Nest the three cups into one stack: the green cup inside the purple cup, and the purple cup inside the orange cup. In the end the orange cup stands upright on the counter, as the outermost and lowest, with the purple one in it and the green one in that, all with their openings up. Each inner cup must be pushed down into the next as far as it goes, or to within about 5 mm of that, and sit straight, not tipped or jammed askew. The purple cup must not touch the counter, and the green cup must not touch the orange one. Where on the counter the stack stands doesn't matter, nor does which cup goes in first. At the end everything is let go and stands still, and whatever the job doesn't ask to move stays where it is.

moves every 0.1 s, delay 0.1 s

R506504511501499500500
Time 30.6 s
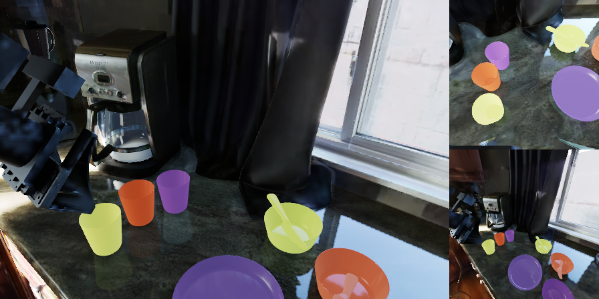C528 R448567338547571553575501433073

R512508521502499500500
R518513532504498500487
R523520540503498501487
R524524545503497501500
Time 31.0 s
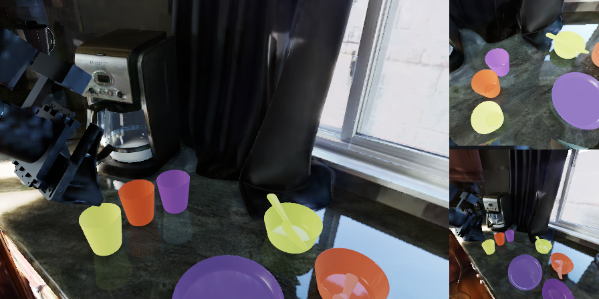C528 R452567342549568555575501433060

R517520536503497502505
R515516537505497502491
R515515540506497501491
R518518546506496502500
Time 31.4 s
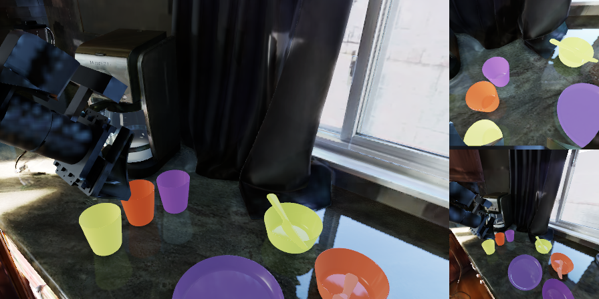C528 R459572351549566557575502434052

R514519540504496503500
R513520540504496503491
R513518541505496503491
R516518547506496503500
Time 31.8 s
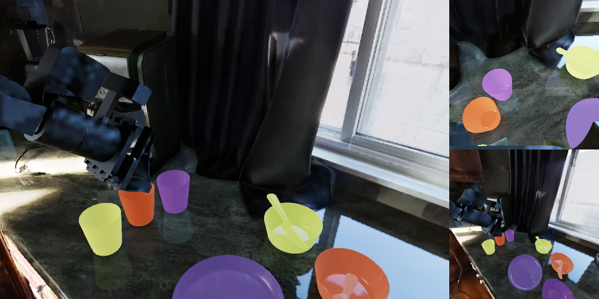C528 R465576361548564560577503436044

R512518539505497503500
R511521537504497503491
R509521534504497504491
R510519535504496503500
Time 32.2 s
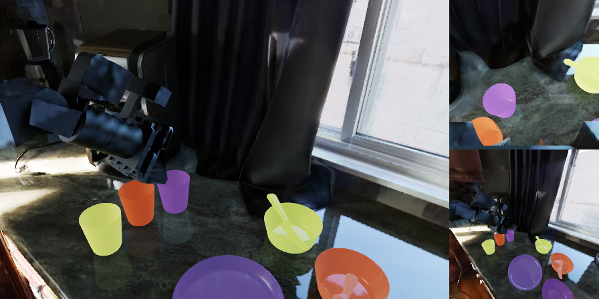C528 R470579371548560564578506437036

R508520532503496504500
R505520527502497504500
R501517521502497504500
R500517519501497504500
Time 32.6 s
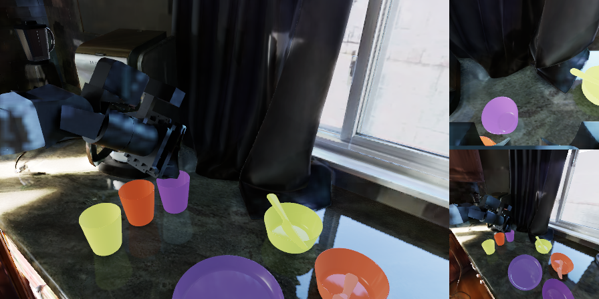C528 R474581378547558567578507438036

R500517518501497504500
R500518518501498504500
R499520517500498505500
R499521517500497505500
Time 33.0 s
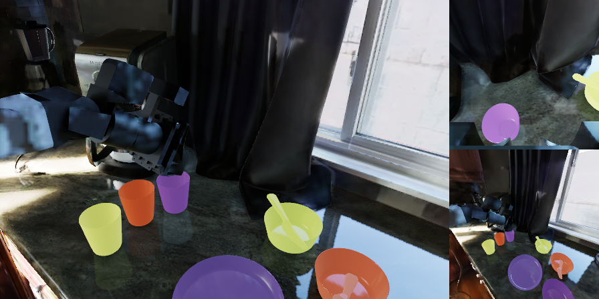C528 R476581381547556568579508439036

R500520517500497505500
R498520515499497505500
R497519512499498505500
R496518510499498505500
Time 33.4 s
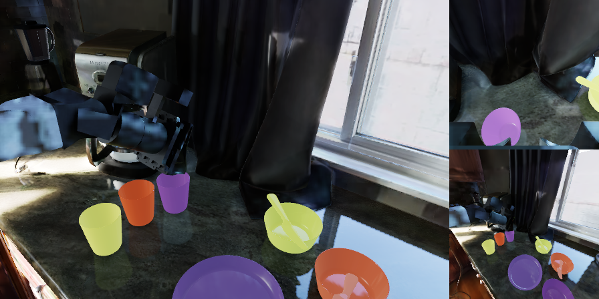C528 R477582383547555569579509439036

R495519508499498505500
R495519508499498505500
R495519508499498505500
R495518507498498504500
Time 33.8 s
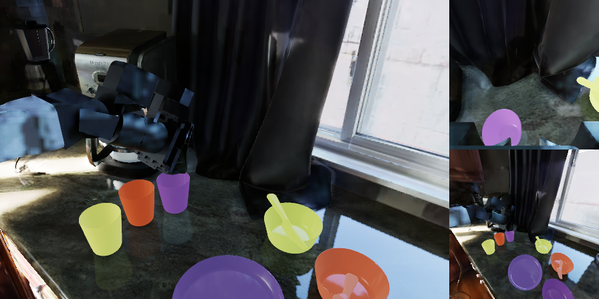C528 R477582384546555569579510440036

R496515505498498504500
R497508502
R499502499
R500498497
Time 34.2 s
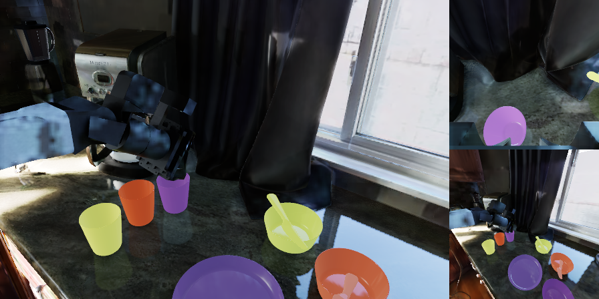C528 R476587386543558570580512441036

R500498497
R501498497
R500498497
R500498497
R500498497
R500498498
R500498498
R499498498
R500498499
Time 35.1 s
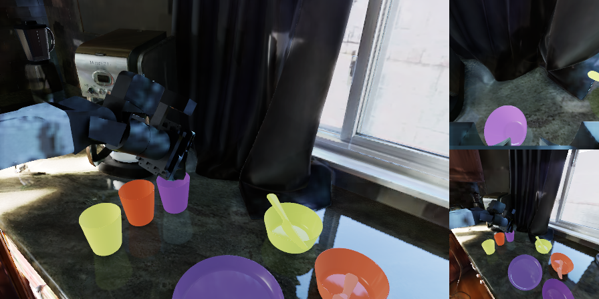C528 R476587386542558570580512441036

R500497499
R500497499
R504503505
R507510510
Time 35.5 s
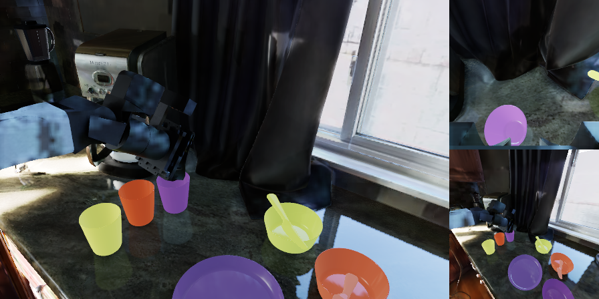C528 R476587386542558569580512441036

R510517515
R512526518
R511529516
R510527514
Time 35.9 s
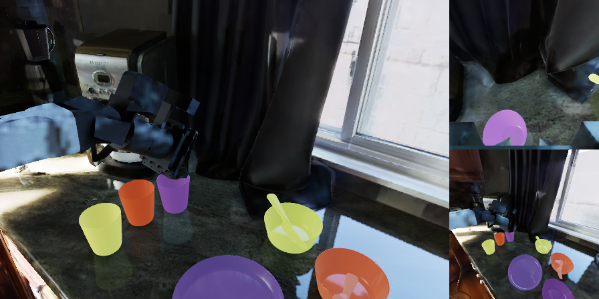C528 R477589388542558569580512441036

R509520513501501498500
R509516513503501497500
R508517513502501497500
R506523510
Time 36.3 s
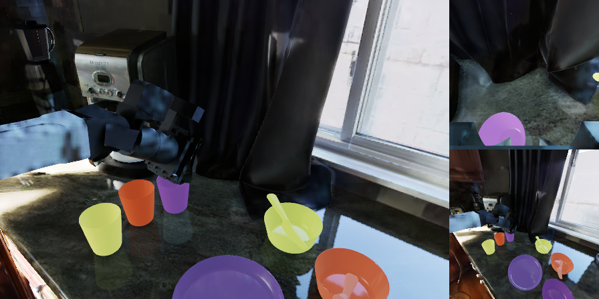C528 R479591390542558570580512441036

R504529508
R503534506
R503534506
R503531505
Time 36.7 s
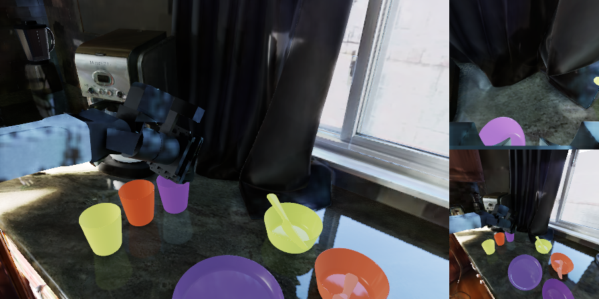C528 R480592391543556571580512442036

R502526505
R502524505
R502523505
R502523504
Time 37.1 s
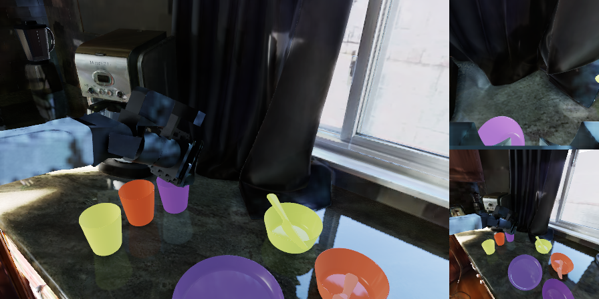C528 R480594392543556571580512442036

R502523504
R501522503
R501515502
R502505500
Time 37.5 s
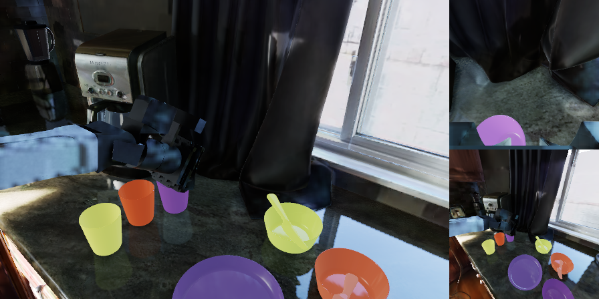C528 R479599393542558570580512442036

R503497500
R503494500
R501495499
R500496499
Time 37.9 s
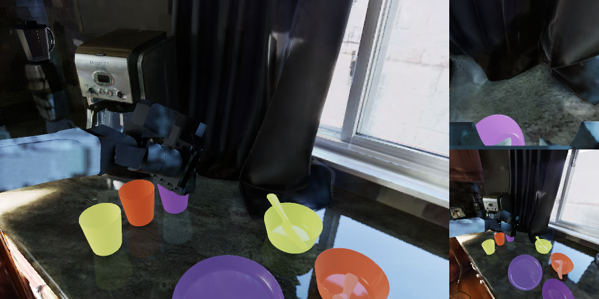C528 R480601393543558570580512441036

R500497499
R500497499
R500497499
R500497499
R500497499
R500497499
R500497499
R500497499
R500497499
R499497499501500500463
R499497499501499500463
R499497500501499500478
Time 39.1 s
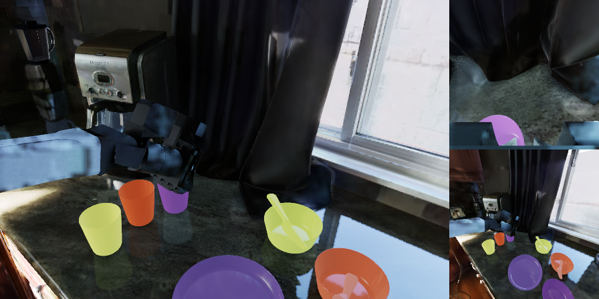C528 R480601393543558569580512441012

R499498500
R499498500
R499498500
R500482500
R500467500
R500444501
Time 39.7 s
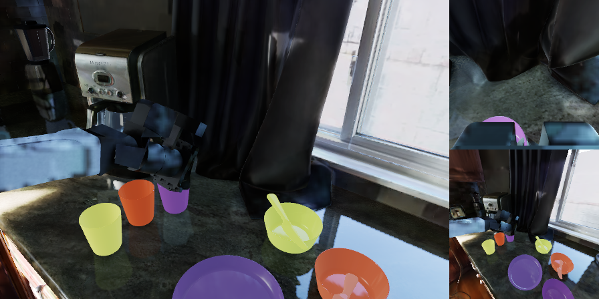C528 R480600393543558569580512441002

R502427503
R501429501504500497497
R497450497503501498497
R482490487494498505497
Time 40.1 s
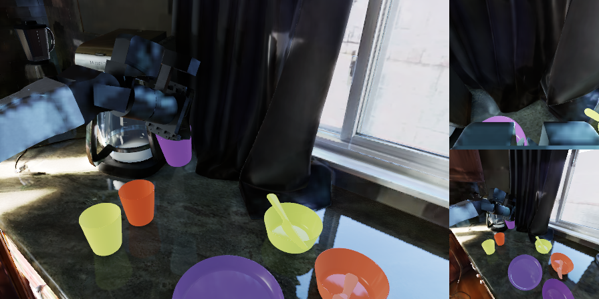C528 R482567395548544576581511443002

R472506481489497508497
R469509479488496508497
R465508479491495506497
R463503480495495503497
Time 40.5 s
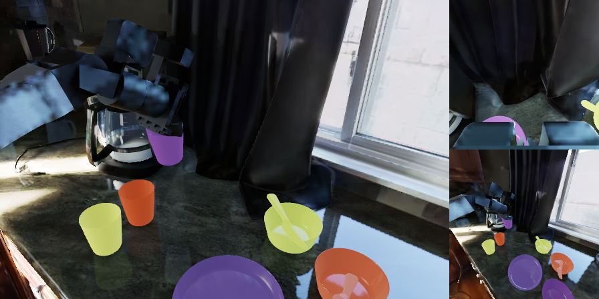C528 R478566391546550574581511442002

R466500481498495500497
R475493490502495498497
R485491498504496496497
R492491503505497496497
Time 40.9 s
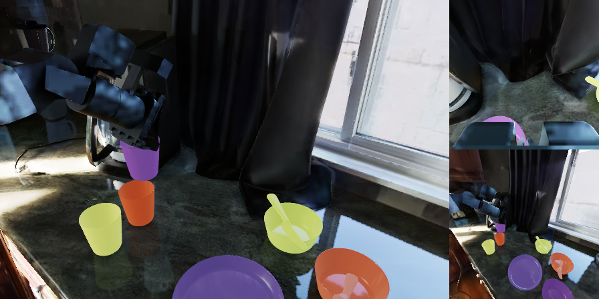C528 R466570383541558571582512444002

R493494504504497496497
R493495504503497497497
R492494502503497497497
R491493501503497497497
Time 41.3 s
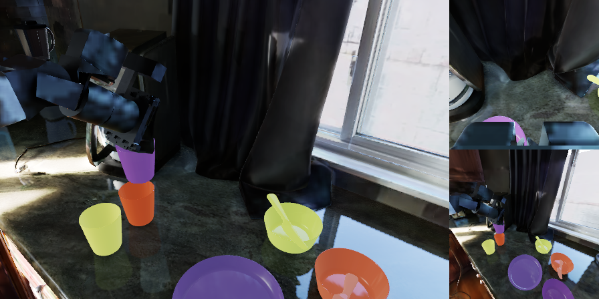C528 R465571382540557571582512444002

R491492500504498497497
R492492501504498496497
R494491503504498496497
R497491505503498497497
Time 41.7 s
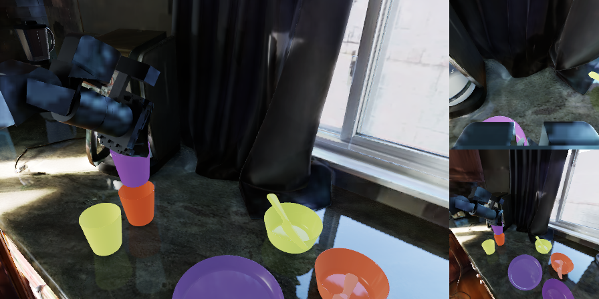C528 R462572380540557572583512445002

R499490506503498497497
R500491505502499497497
R500491505502499497497
R500491505502499497497
R500492504502499497497
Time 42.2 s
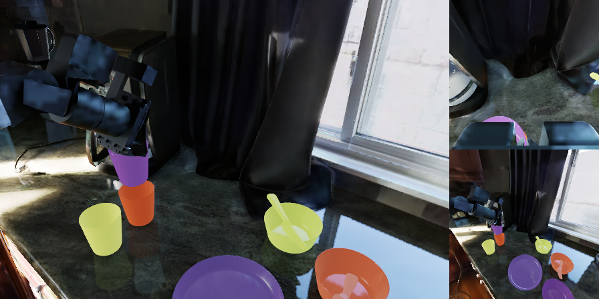C528 R461572381540556573583512446002

R501492503502499498497
R501493502
R502494501
R501495501
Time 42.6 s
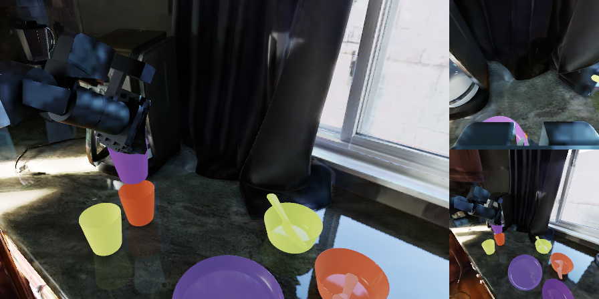C528 R461571382540555574584511446002

R501497500
hold
hold
hold
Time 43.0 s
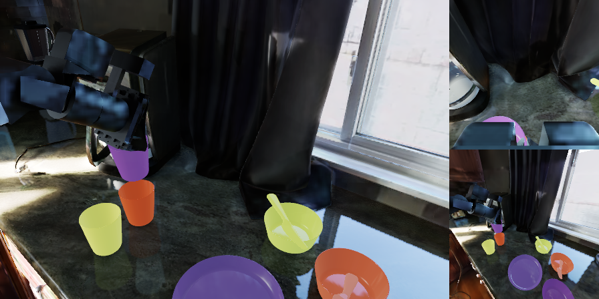C528 R461570382540553574584511447002

R499509501498500501497
R498518503497500502497
R498523503497500503497
R499529503496500503497
R499536502495500503497
R499538501495500504497
R499537501495500503497
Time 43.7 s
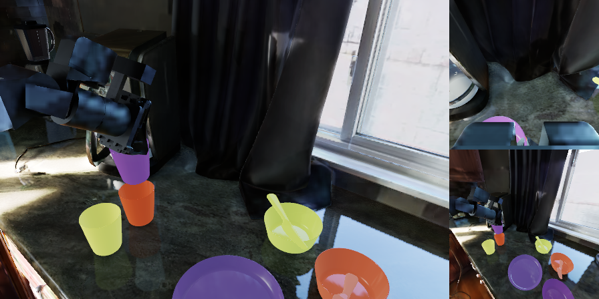C528 R461573383540554574584511447002

R499535501496500503497
R499536501497500503497
R499539501497500503497
R498538500497500502497
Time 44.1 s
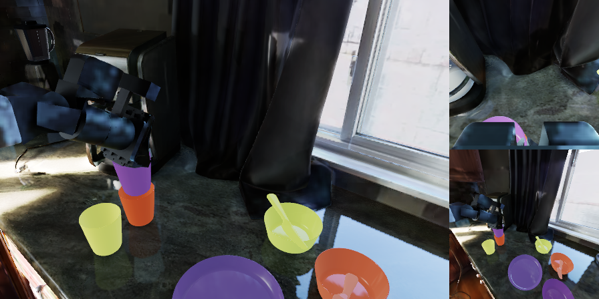C528 R462581383539557573584511447002

R498534500
R499529501
R499520501
R499517500
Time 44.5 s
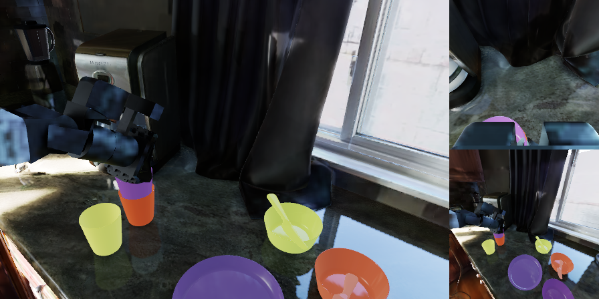C528 R462589383538558572584511446002

R498517500
R497521498
R496519497498500502497
R496519497
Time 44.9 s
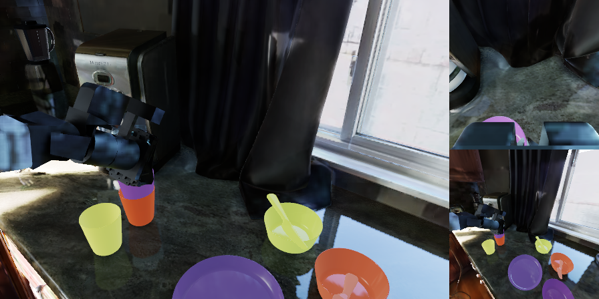C528 R462591383539557572584511447002

R497519498
R496521497
R496518497
R496516497498500502497
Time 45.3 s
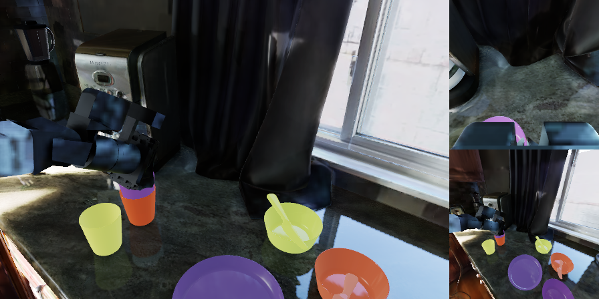C528 R462593384539557572584511447002

R496513497
R496513497
R496514497497500502497
R496512497497500502497
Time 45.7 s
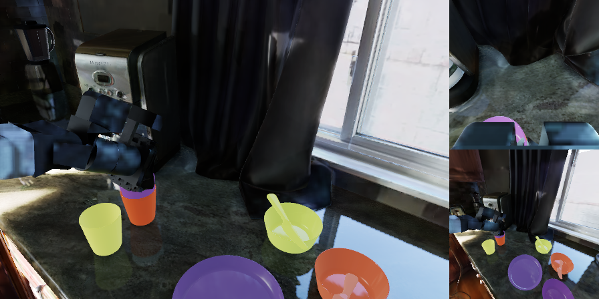C528 R462594383539557572584511447002

R497507498
R498506498
R499505498
R499503499
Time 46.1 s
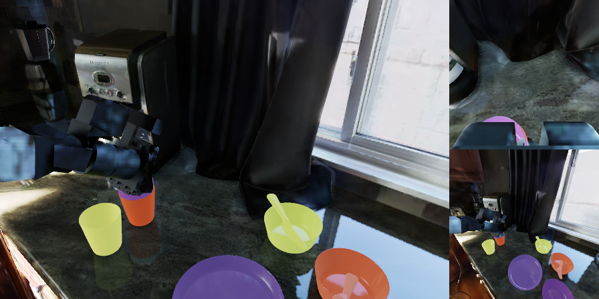C528 R461596383538558572584511447002

hold
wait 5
R500501499500500501531
R500501499500500501531
R500501499500500500525
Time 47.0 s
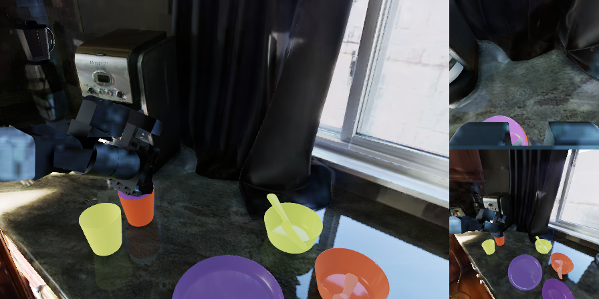C528 R461596383538558572584511447018

hold
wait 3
R500492499
R500483499
R501468499
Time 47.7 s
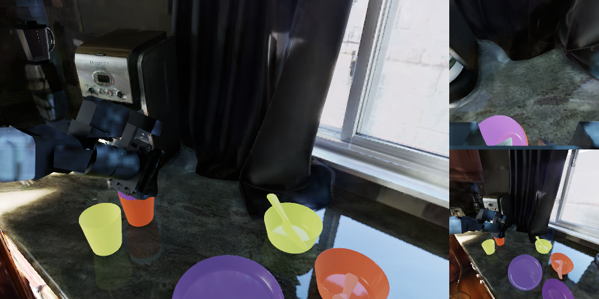C528 R461596383538559571584511447034

R501451501
R495443497501499497500
R486449491498498497500
R471477480494496497500
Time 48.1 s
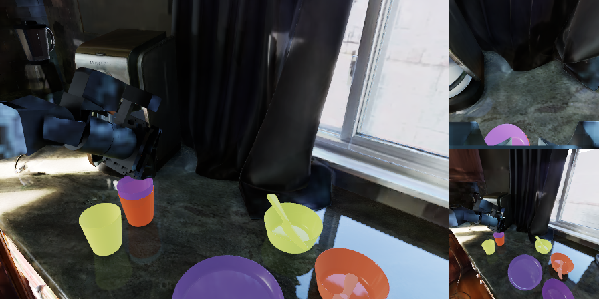C528 R461583383538557573584511447034

R462493473492495496500
R462501471492494494500
R465506471492495493500
R469508473493495492500
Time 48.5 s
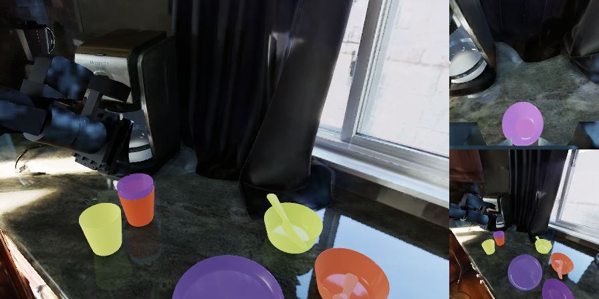C528 R449580377535560572587506452034

R471509475493496492500
R475505479495496492500
R481501483497497492500
R486500485498498492500
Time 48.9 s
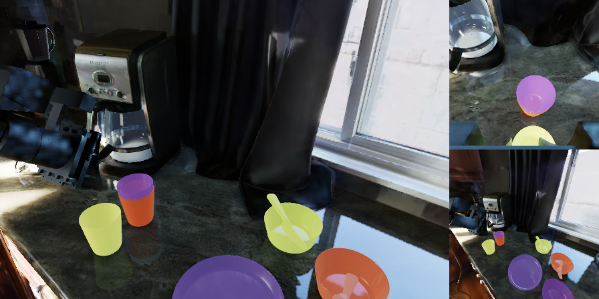C528 R438584369534564569590499457034

R490500488498498493500
R492498492499498494500
R496497495500499495500
R497496496500499495500
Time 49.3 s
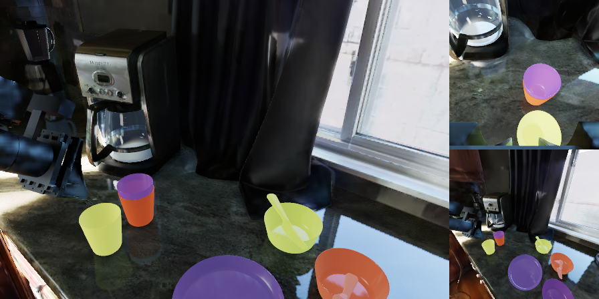C528 R433586365535564568591494459034

R497496496500499495500
R496497496500499495500
R495497496500499496500
R495497496501499496500
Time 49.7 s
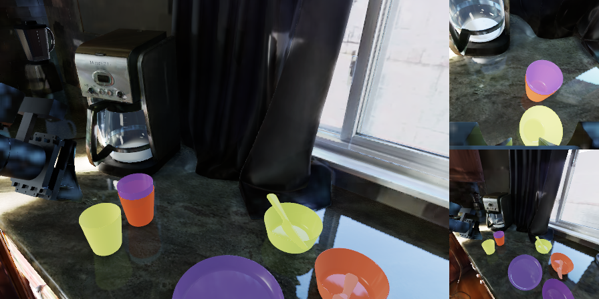C528 R431587364536565568591492460034

R498496497501499496500
R500495498501499497500
R502494501502500497500
R503494502502500497500
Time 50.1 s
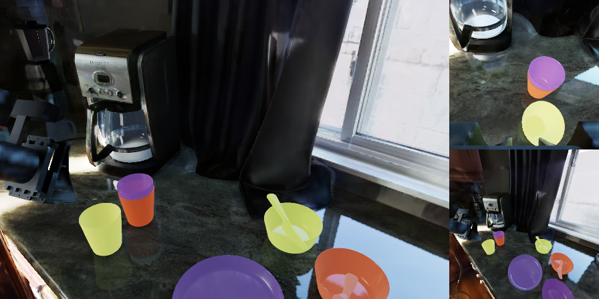C528 R429587363536565567591490461034

R503494502502500497500
R502494502502500497500
R502494502502499497500
R501495502
R501497502
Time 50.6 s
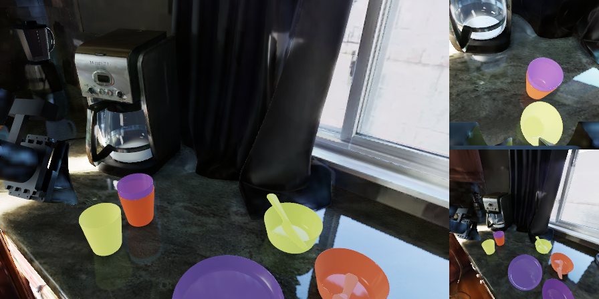C528 R430586362537564568591489461034

R501499502
hold
hold
hold
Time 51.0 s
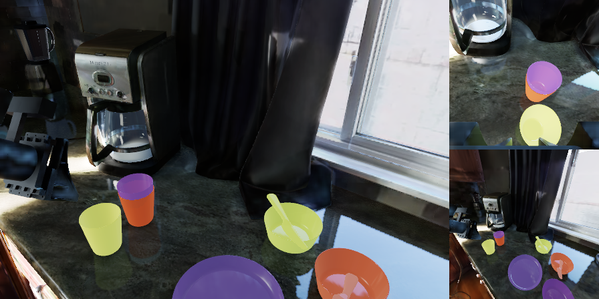C528 R430585363537562569591488461034

hold
R502509505499500501500
R504516511
R506523516498500501500
R507529518497500502500
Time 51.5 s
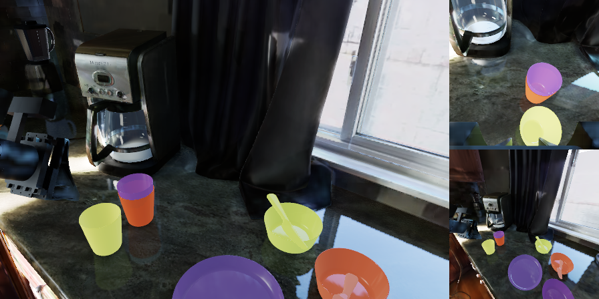C528 R430586364538561569591488461034

R506526515497500502500
R505523512
R504519510
R504518509
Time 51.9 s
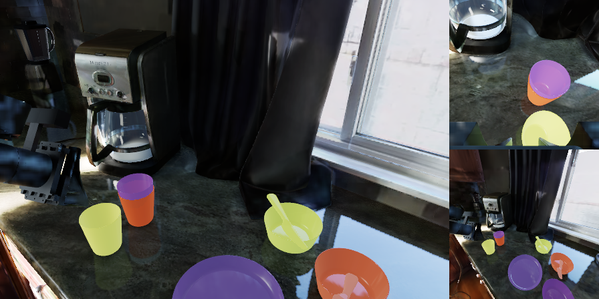C528 R432592368537563568591488461034

R503519508
R503519506
R503519505
R502519504
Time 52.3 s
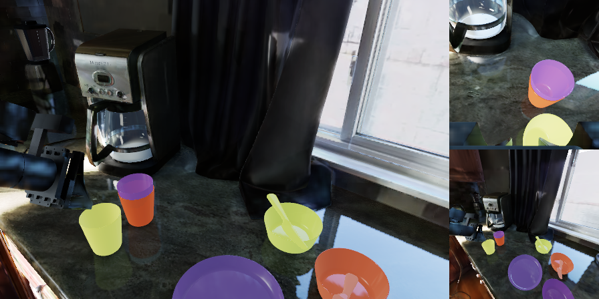C528 R432595369537562569591488461034

R502519504497500501500
R502517504497500501500
R502513504
R502511503
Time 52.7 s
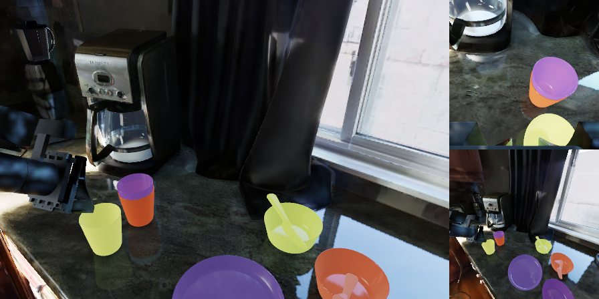C528 R432598370537562569591488461034

R501511502
R501511502
R501511501497500502500
R501510501497500502500
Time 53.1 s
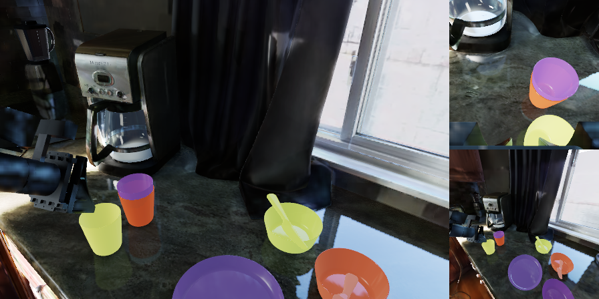C528 R432598370537562569591488461034

R501506500
hold
hold
hold
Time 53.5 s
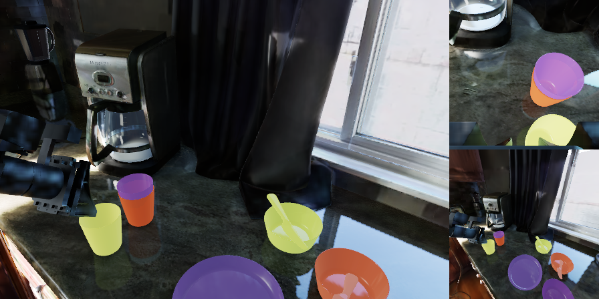C528 R433601370537564567592488462034

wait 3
R500499500500500500466
R499499500500500500466
R500499500500500500481
hold
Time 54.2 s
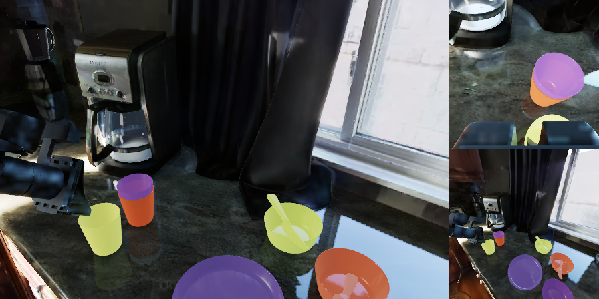C528 R433601370537564567592488462002

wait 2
R500485500
R499471500
R500451501
R500439501
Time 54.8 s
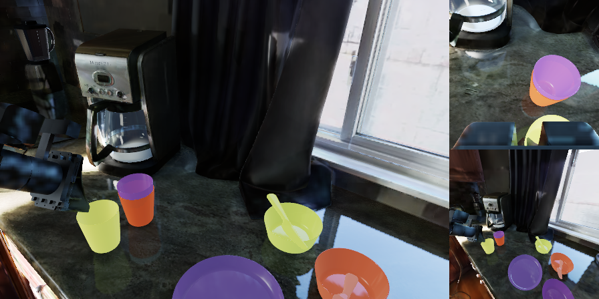C528 R433596370537565567592488462002

R499437498
R498443495
R498450495495500502498
R499454495494501502498
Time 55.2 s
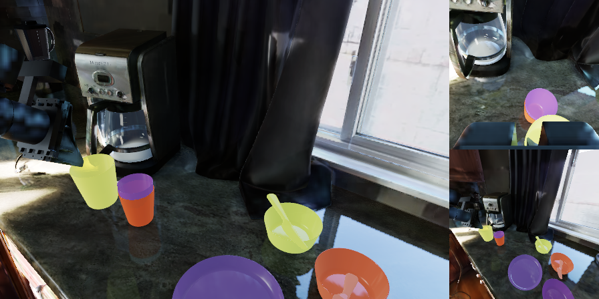C528 R434571373538559571591488461002

R506472507496501502498
R512489516498502501498
R514504519499502501498
R516514521
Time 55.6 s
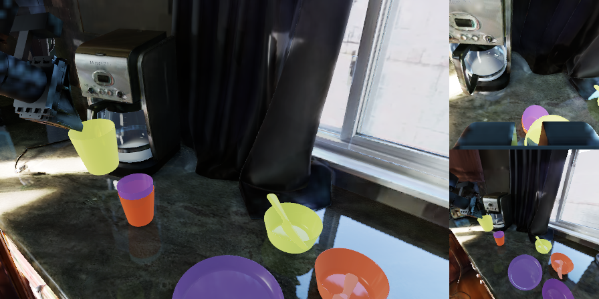C528 R436558378539558572591488460002

R516512519500502501498
R514506519503501500498
R512501517505501499498
R511496518506501498498
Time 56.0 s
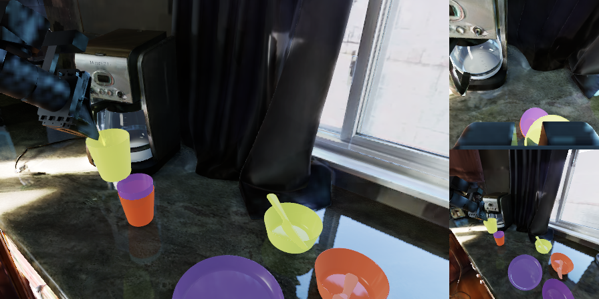C528 R439565382539562568591488459002

R509493517507500498498
R509494516506500498498
R509494516506500498498
R510494516506500498498
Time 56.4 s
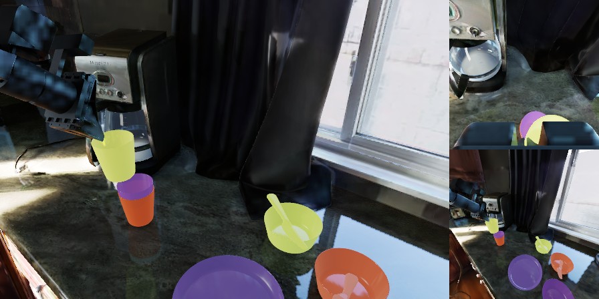C528 R440566385539562568591488459002

R511494517506500498498
R511495516506500498498
R509493514506500498498
R507492512506500498498
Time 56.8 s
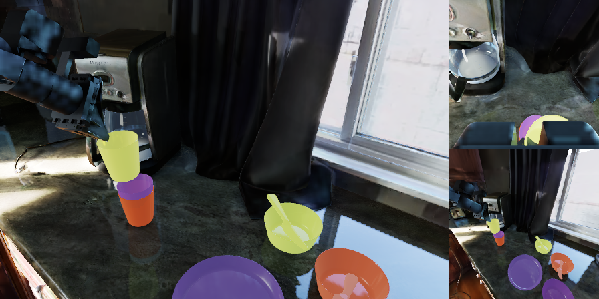C528 R442568387539562568590488459002

R506491511506500499498
R506490510506500499498
R506491510506500499498
R505491509506500499498
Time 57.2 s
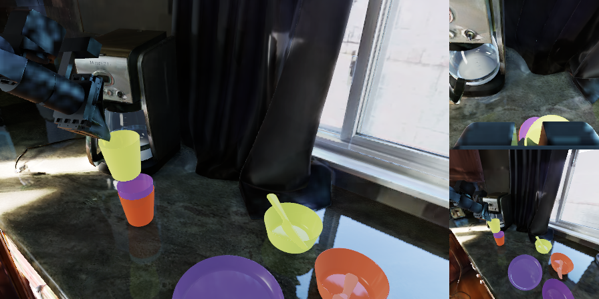C528 R442567387539561569590488459002

R504493508505500499498
R502495506503500499498
R501498504
hold
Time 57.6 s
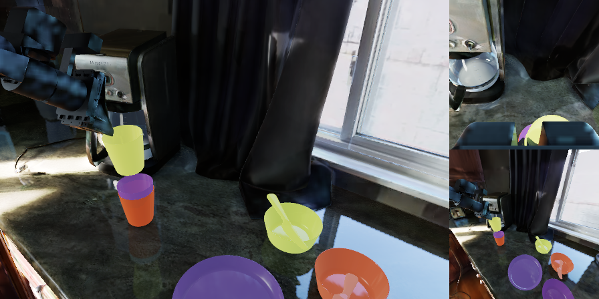C528 R444565389540558571590489458002

hold
hold
hold
R500508500
R501517501498500500498
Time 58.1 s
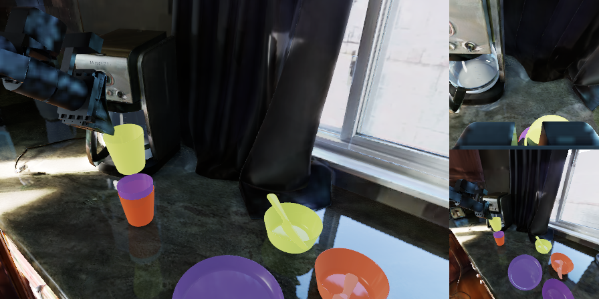C528 R444565390540557571590489458002

R502523501
R501527499496500501498
R500524498496500501498
R500520498
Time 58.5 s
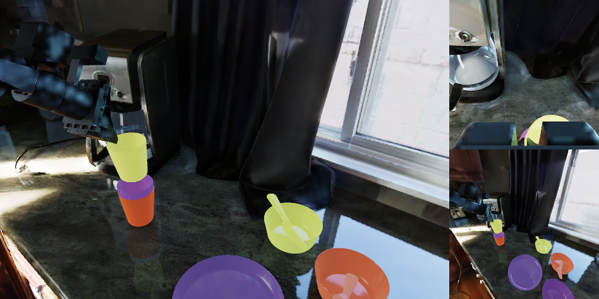C528 R444571391540559570590489458002

R500520498498500500498
R500523497497500501498
R500522496
R500523497498500500498
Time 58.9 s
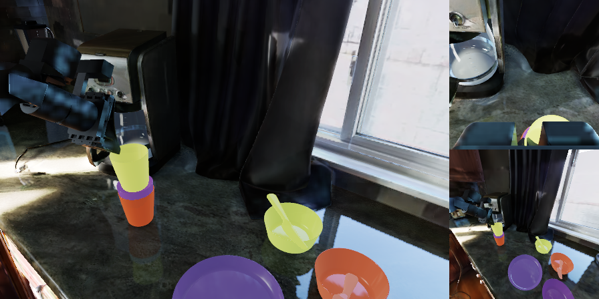C528 R445578392539561569590489459002

R499525496
R499521496498500500498
R500515496
R500506496
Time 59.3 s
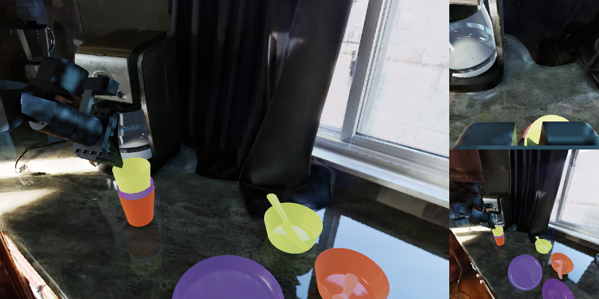C528 R445586392539564567590488459002

R499507496
R499507495
R499509494
R499505494
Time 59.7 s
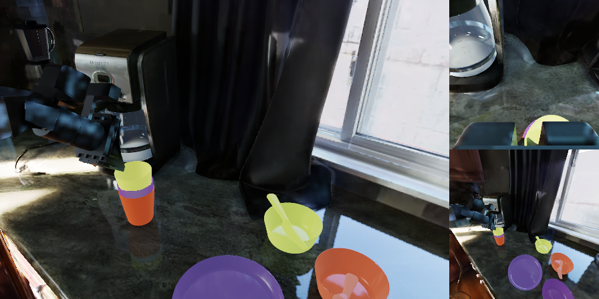C528 R445589392539563567590488459002

R499505494
R499504494
R499507494
R498505493
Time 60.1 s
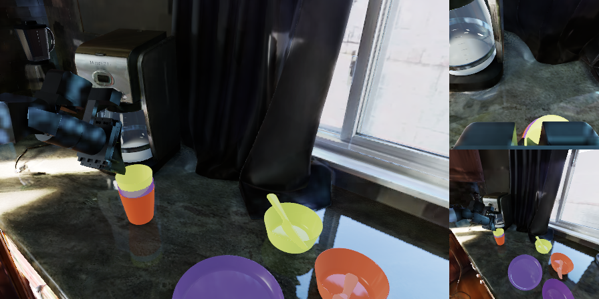C528 R445591393539563567590488459002

R498502492
R497503490
R497503490
R497503489
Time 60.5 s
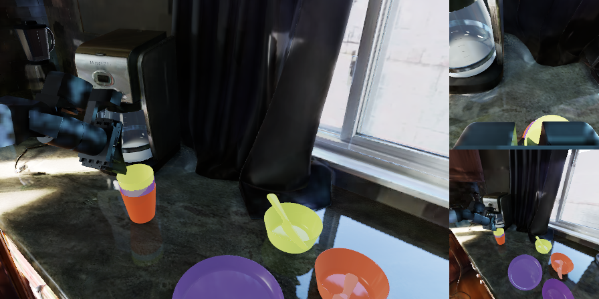C528 R445591394539562568590489459002

R497503489497500501498
R497503490497500501498
R498503491497500501498
R498503491497500501498
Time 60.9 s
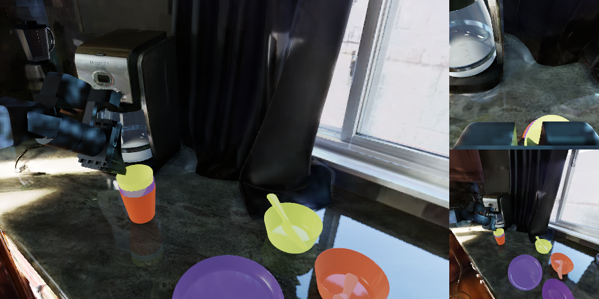C528 R445591393539561569590489459002

R498503493497500501498
R499502495
R499502496
R499502497
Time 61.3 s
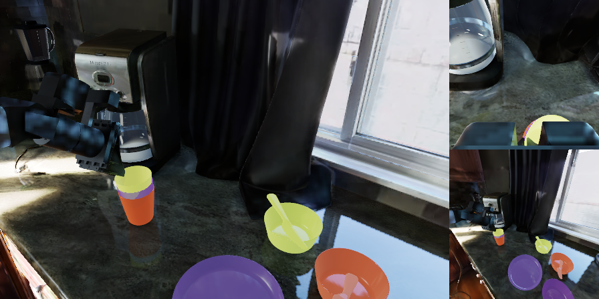C528 R445592392539562568590488459002

R499502498
R500502499
hold
hold
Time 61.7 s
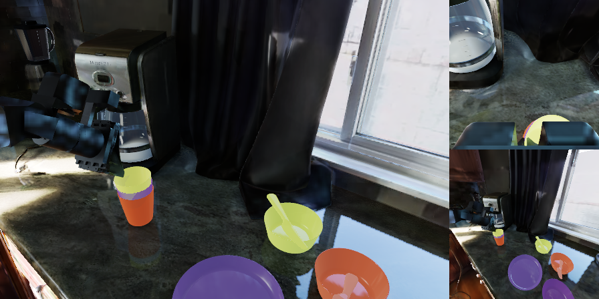C528 R445592391539563568590488459002

R500501499499500500531
R500501499499500500531
R500500500500500500525
R502495506503500499500
R503493508504500498500
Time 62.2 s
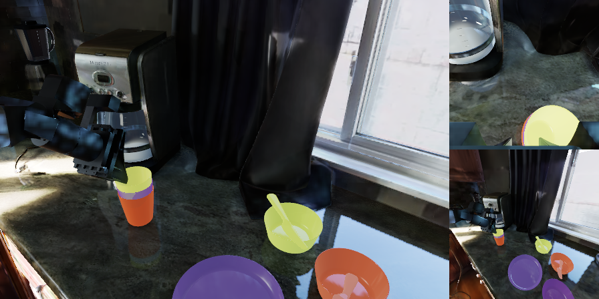C528 R444594389538567564591488459034

R503493508504500498500
R503493508504500498500
R503484508504500498500
R502476508504500498500
R502463507503500499500
R500461502
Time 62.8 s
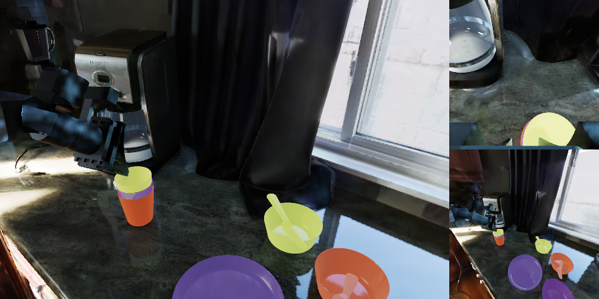C528 R445587391539562568590488459034

R496468491496500501500
R491481481493500503500
R487498471490500504500
R484502465489500504500
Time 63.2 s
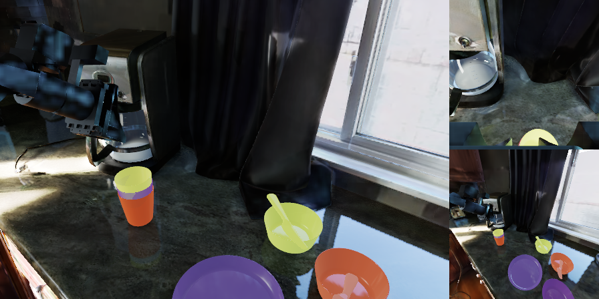C528 R445571392541557572590489458034

R486502470492500503500
R489497477495500502500
R492498484497500501500
R493504488496500501500
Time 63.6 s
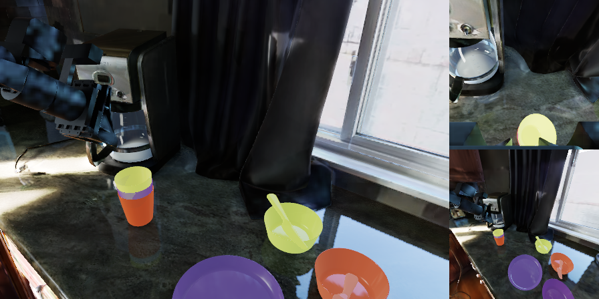C528 R443570386540560569590488458034

R494507490496500502500
R494507490496500502500
R495505491496500501500
R496502494
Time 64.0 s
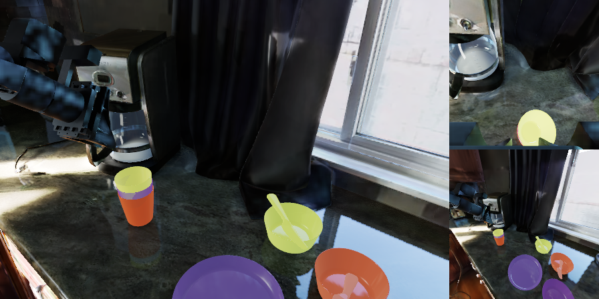C528 R442571385539563568590488459034

R498500496
hold
hold
hold
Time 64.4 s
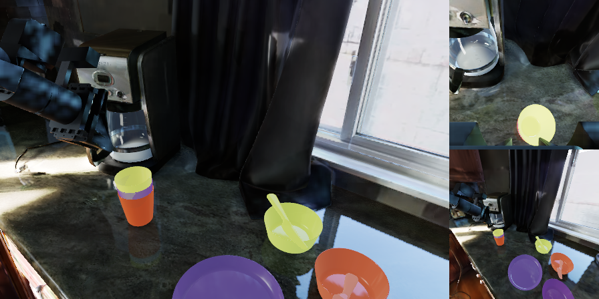C528 R441571383539564567590488459034

hold
hold
hold
hold
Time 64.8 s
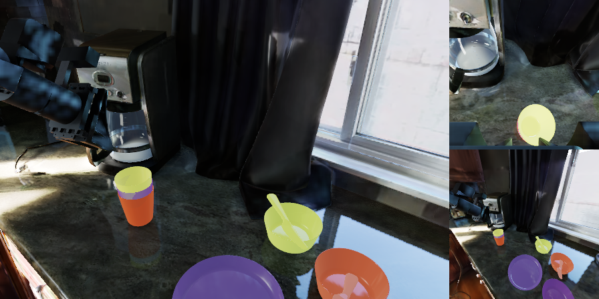C528 R441571383539564567590488459034

hold
hold
hold
hold
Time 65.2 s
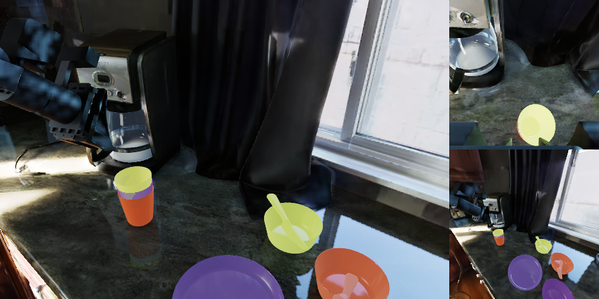C528 R441571383539564567590488459034

hold
hold
hold
hold
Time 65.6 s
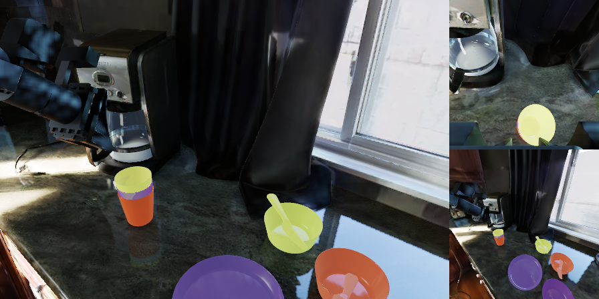C528 R441571383539564567590488459034

done
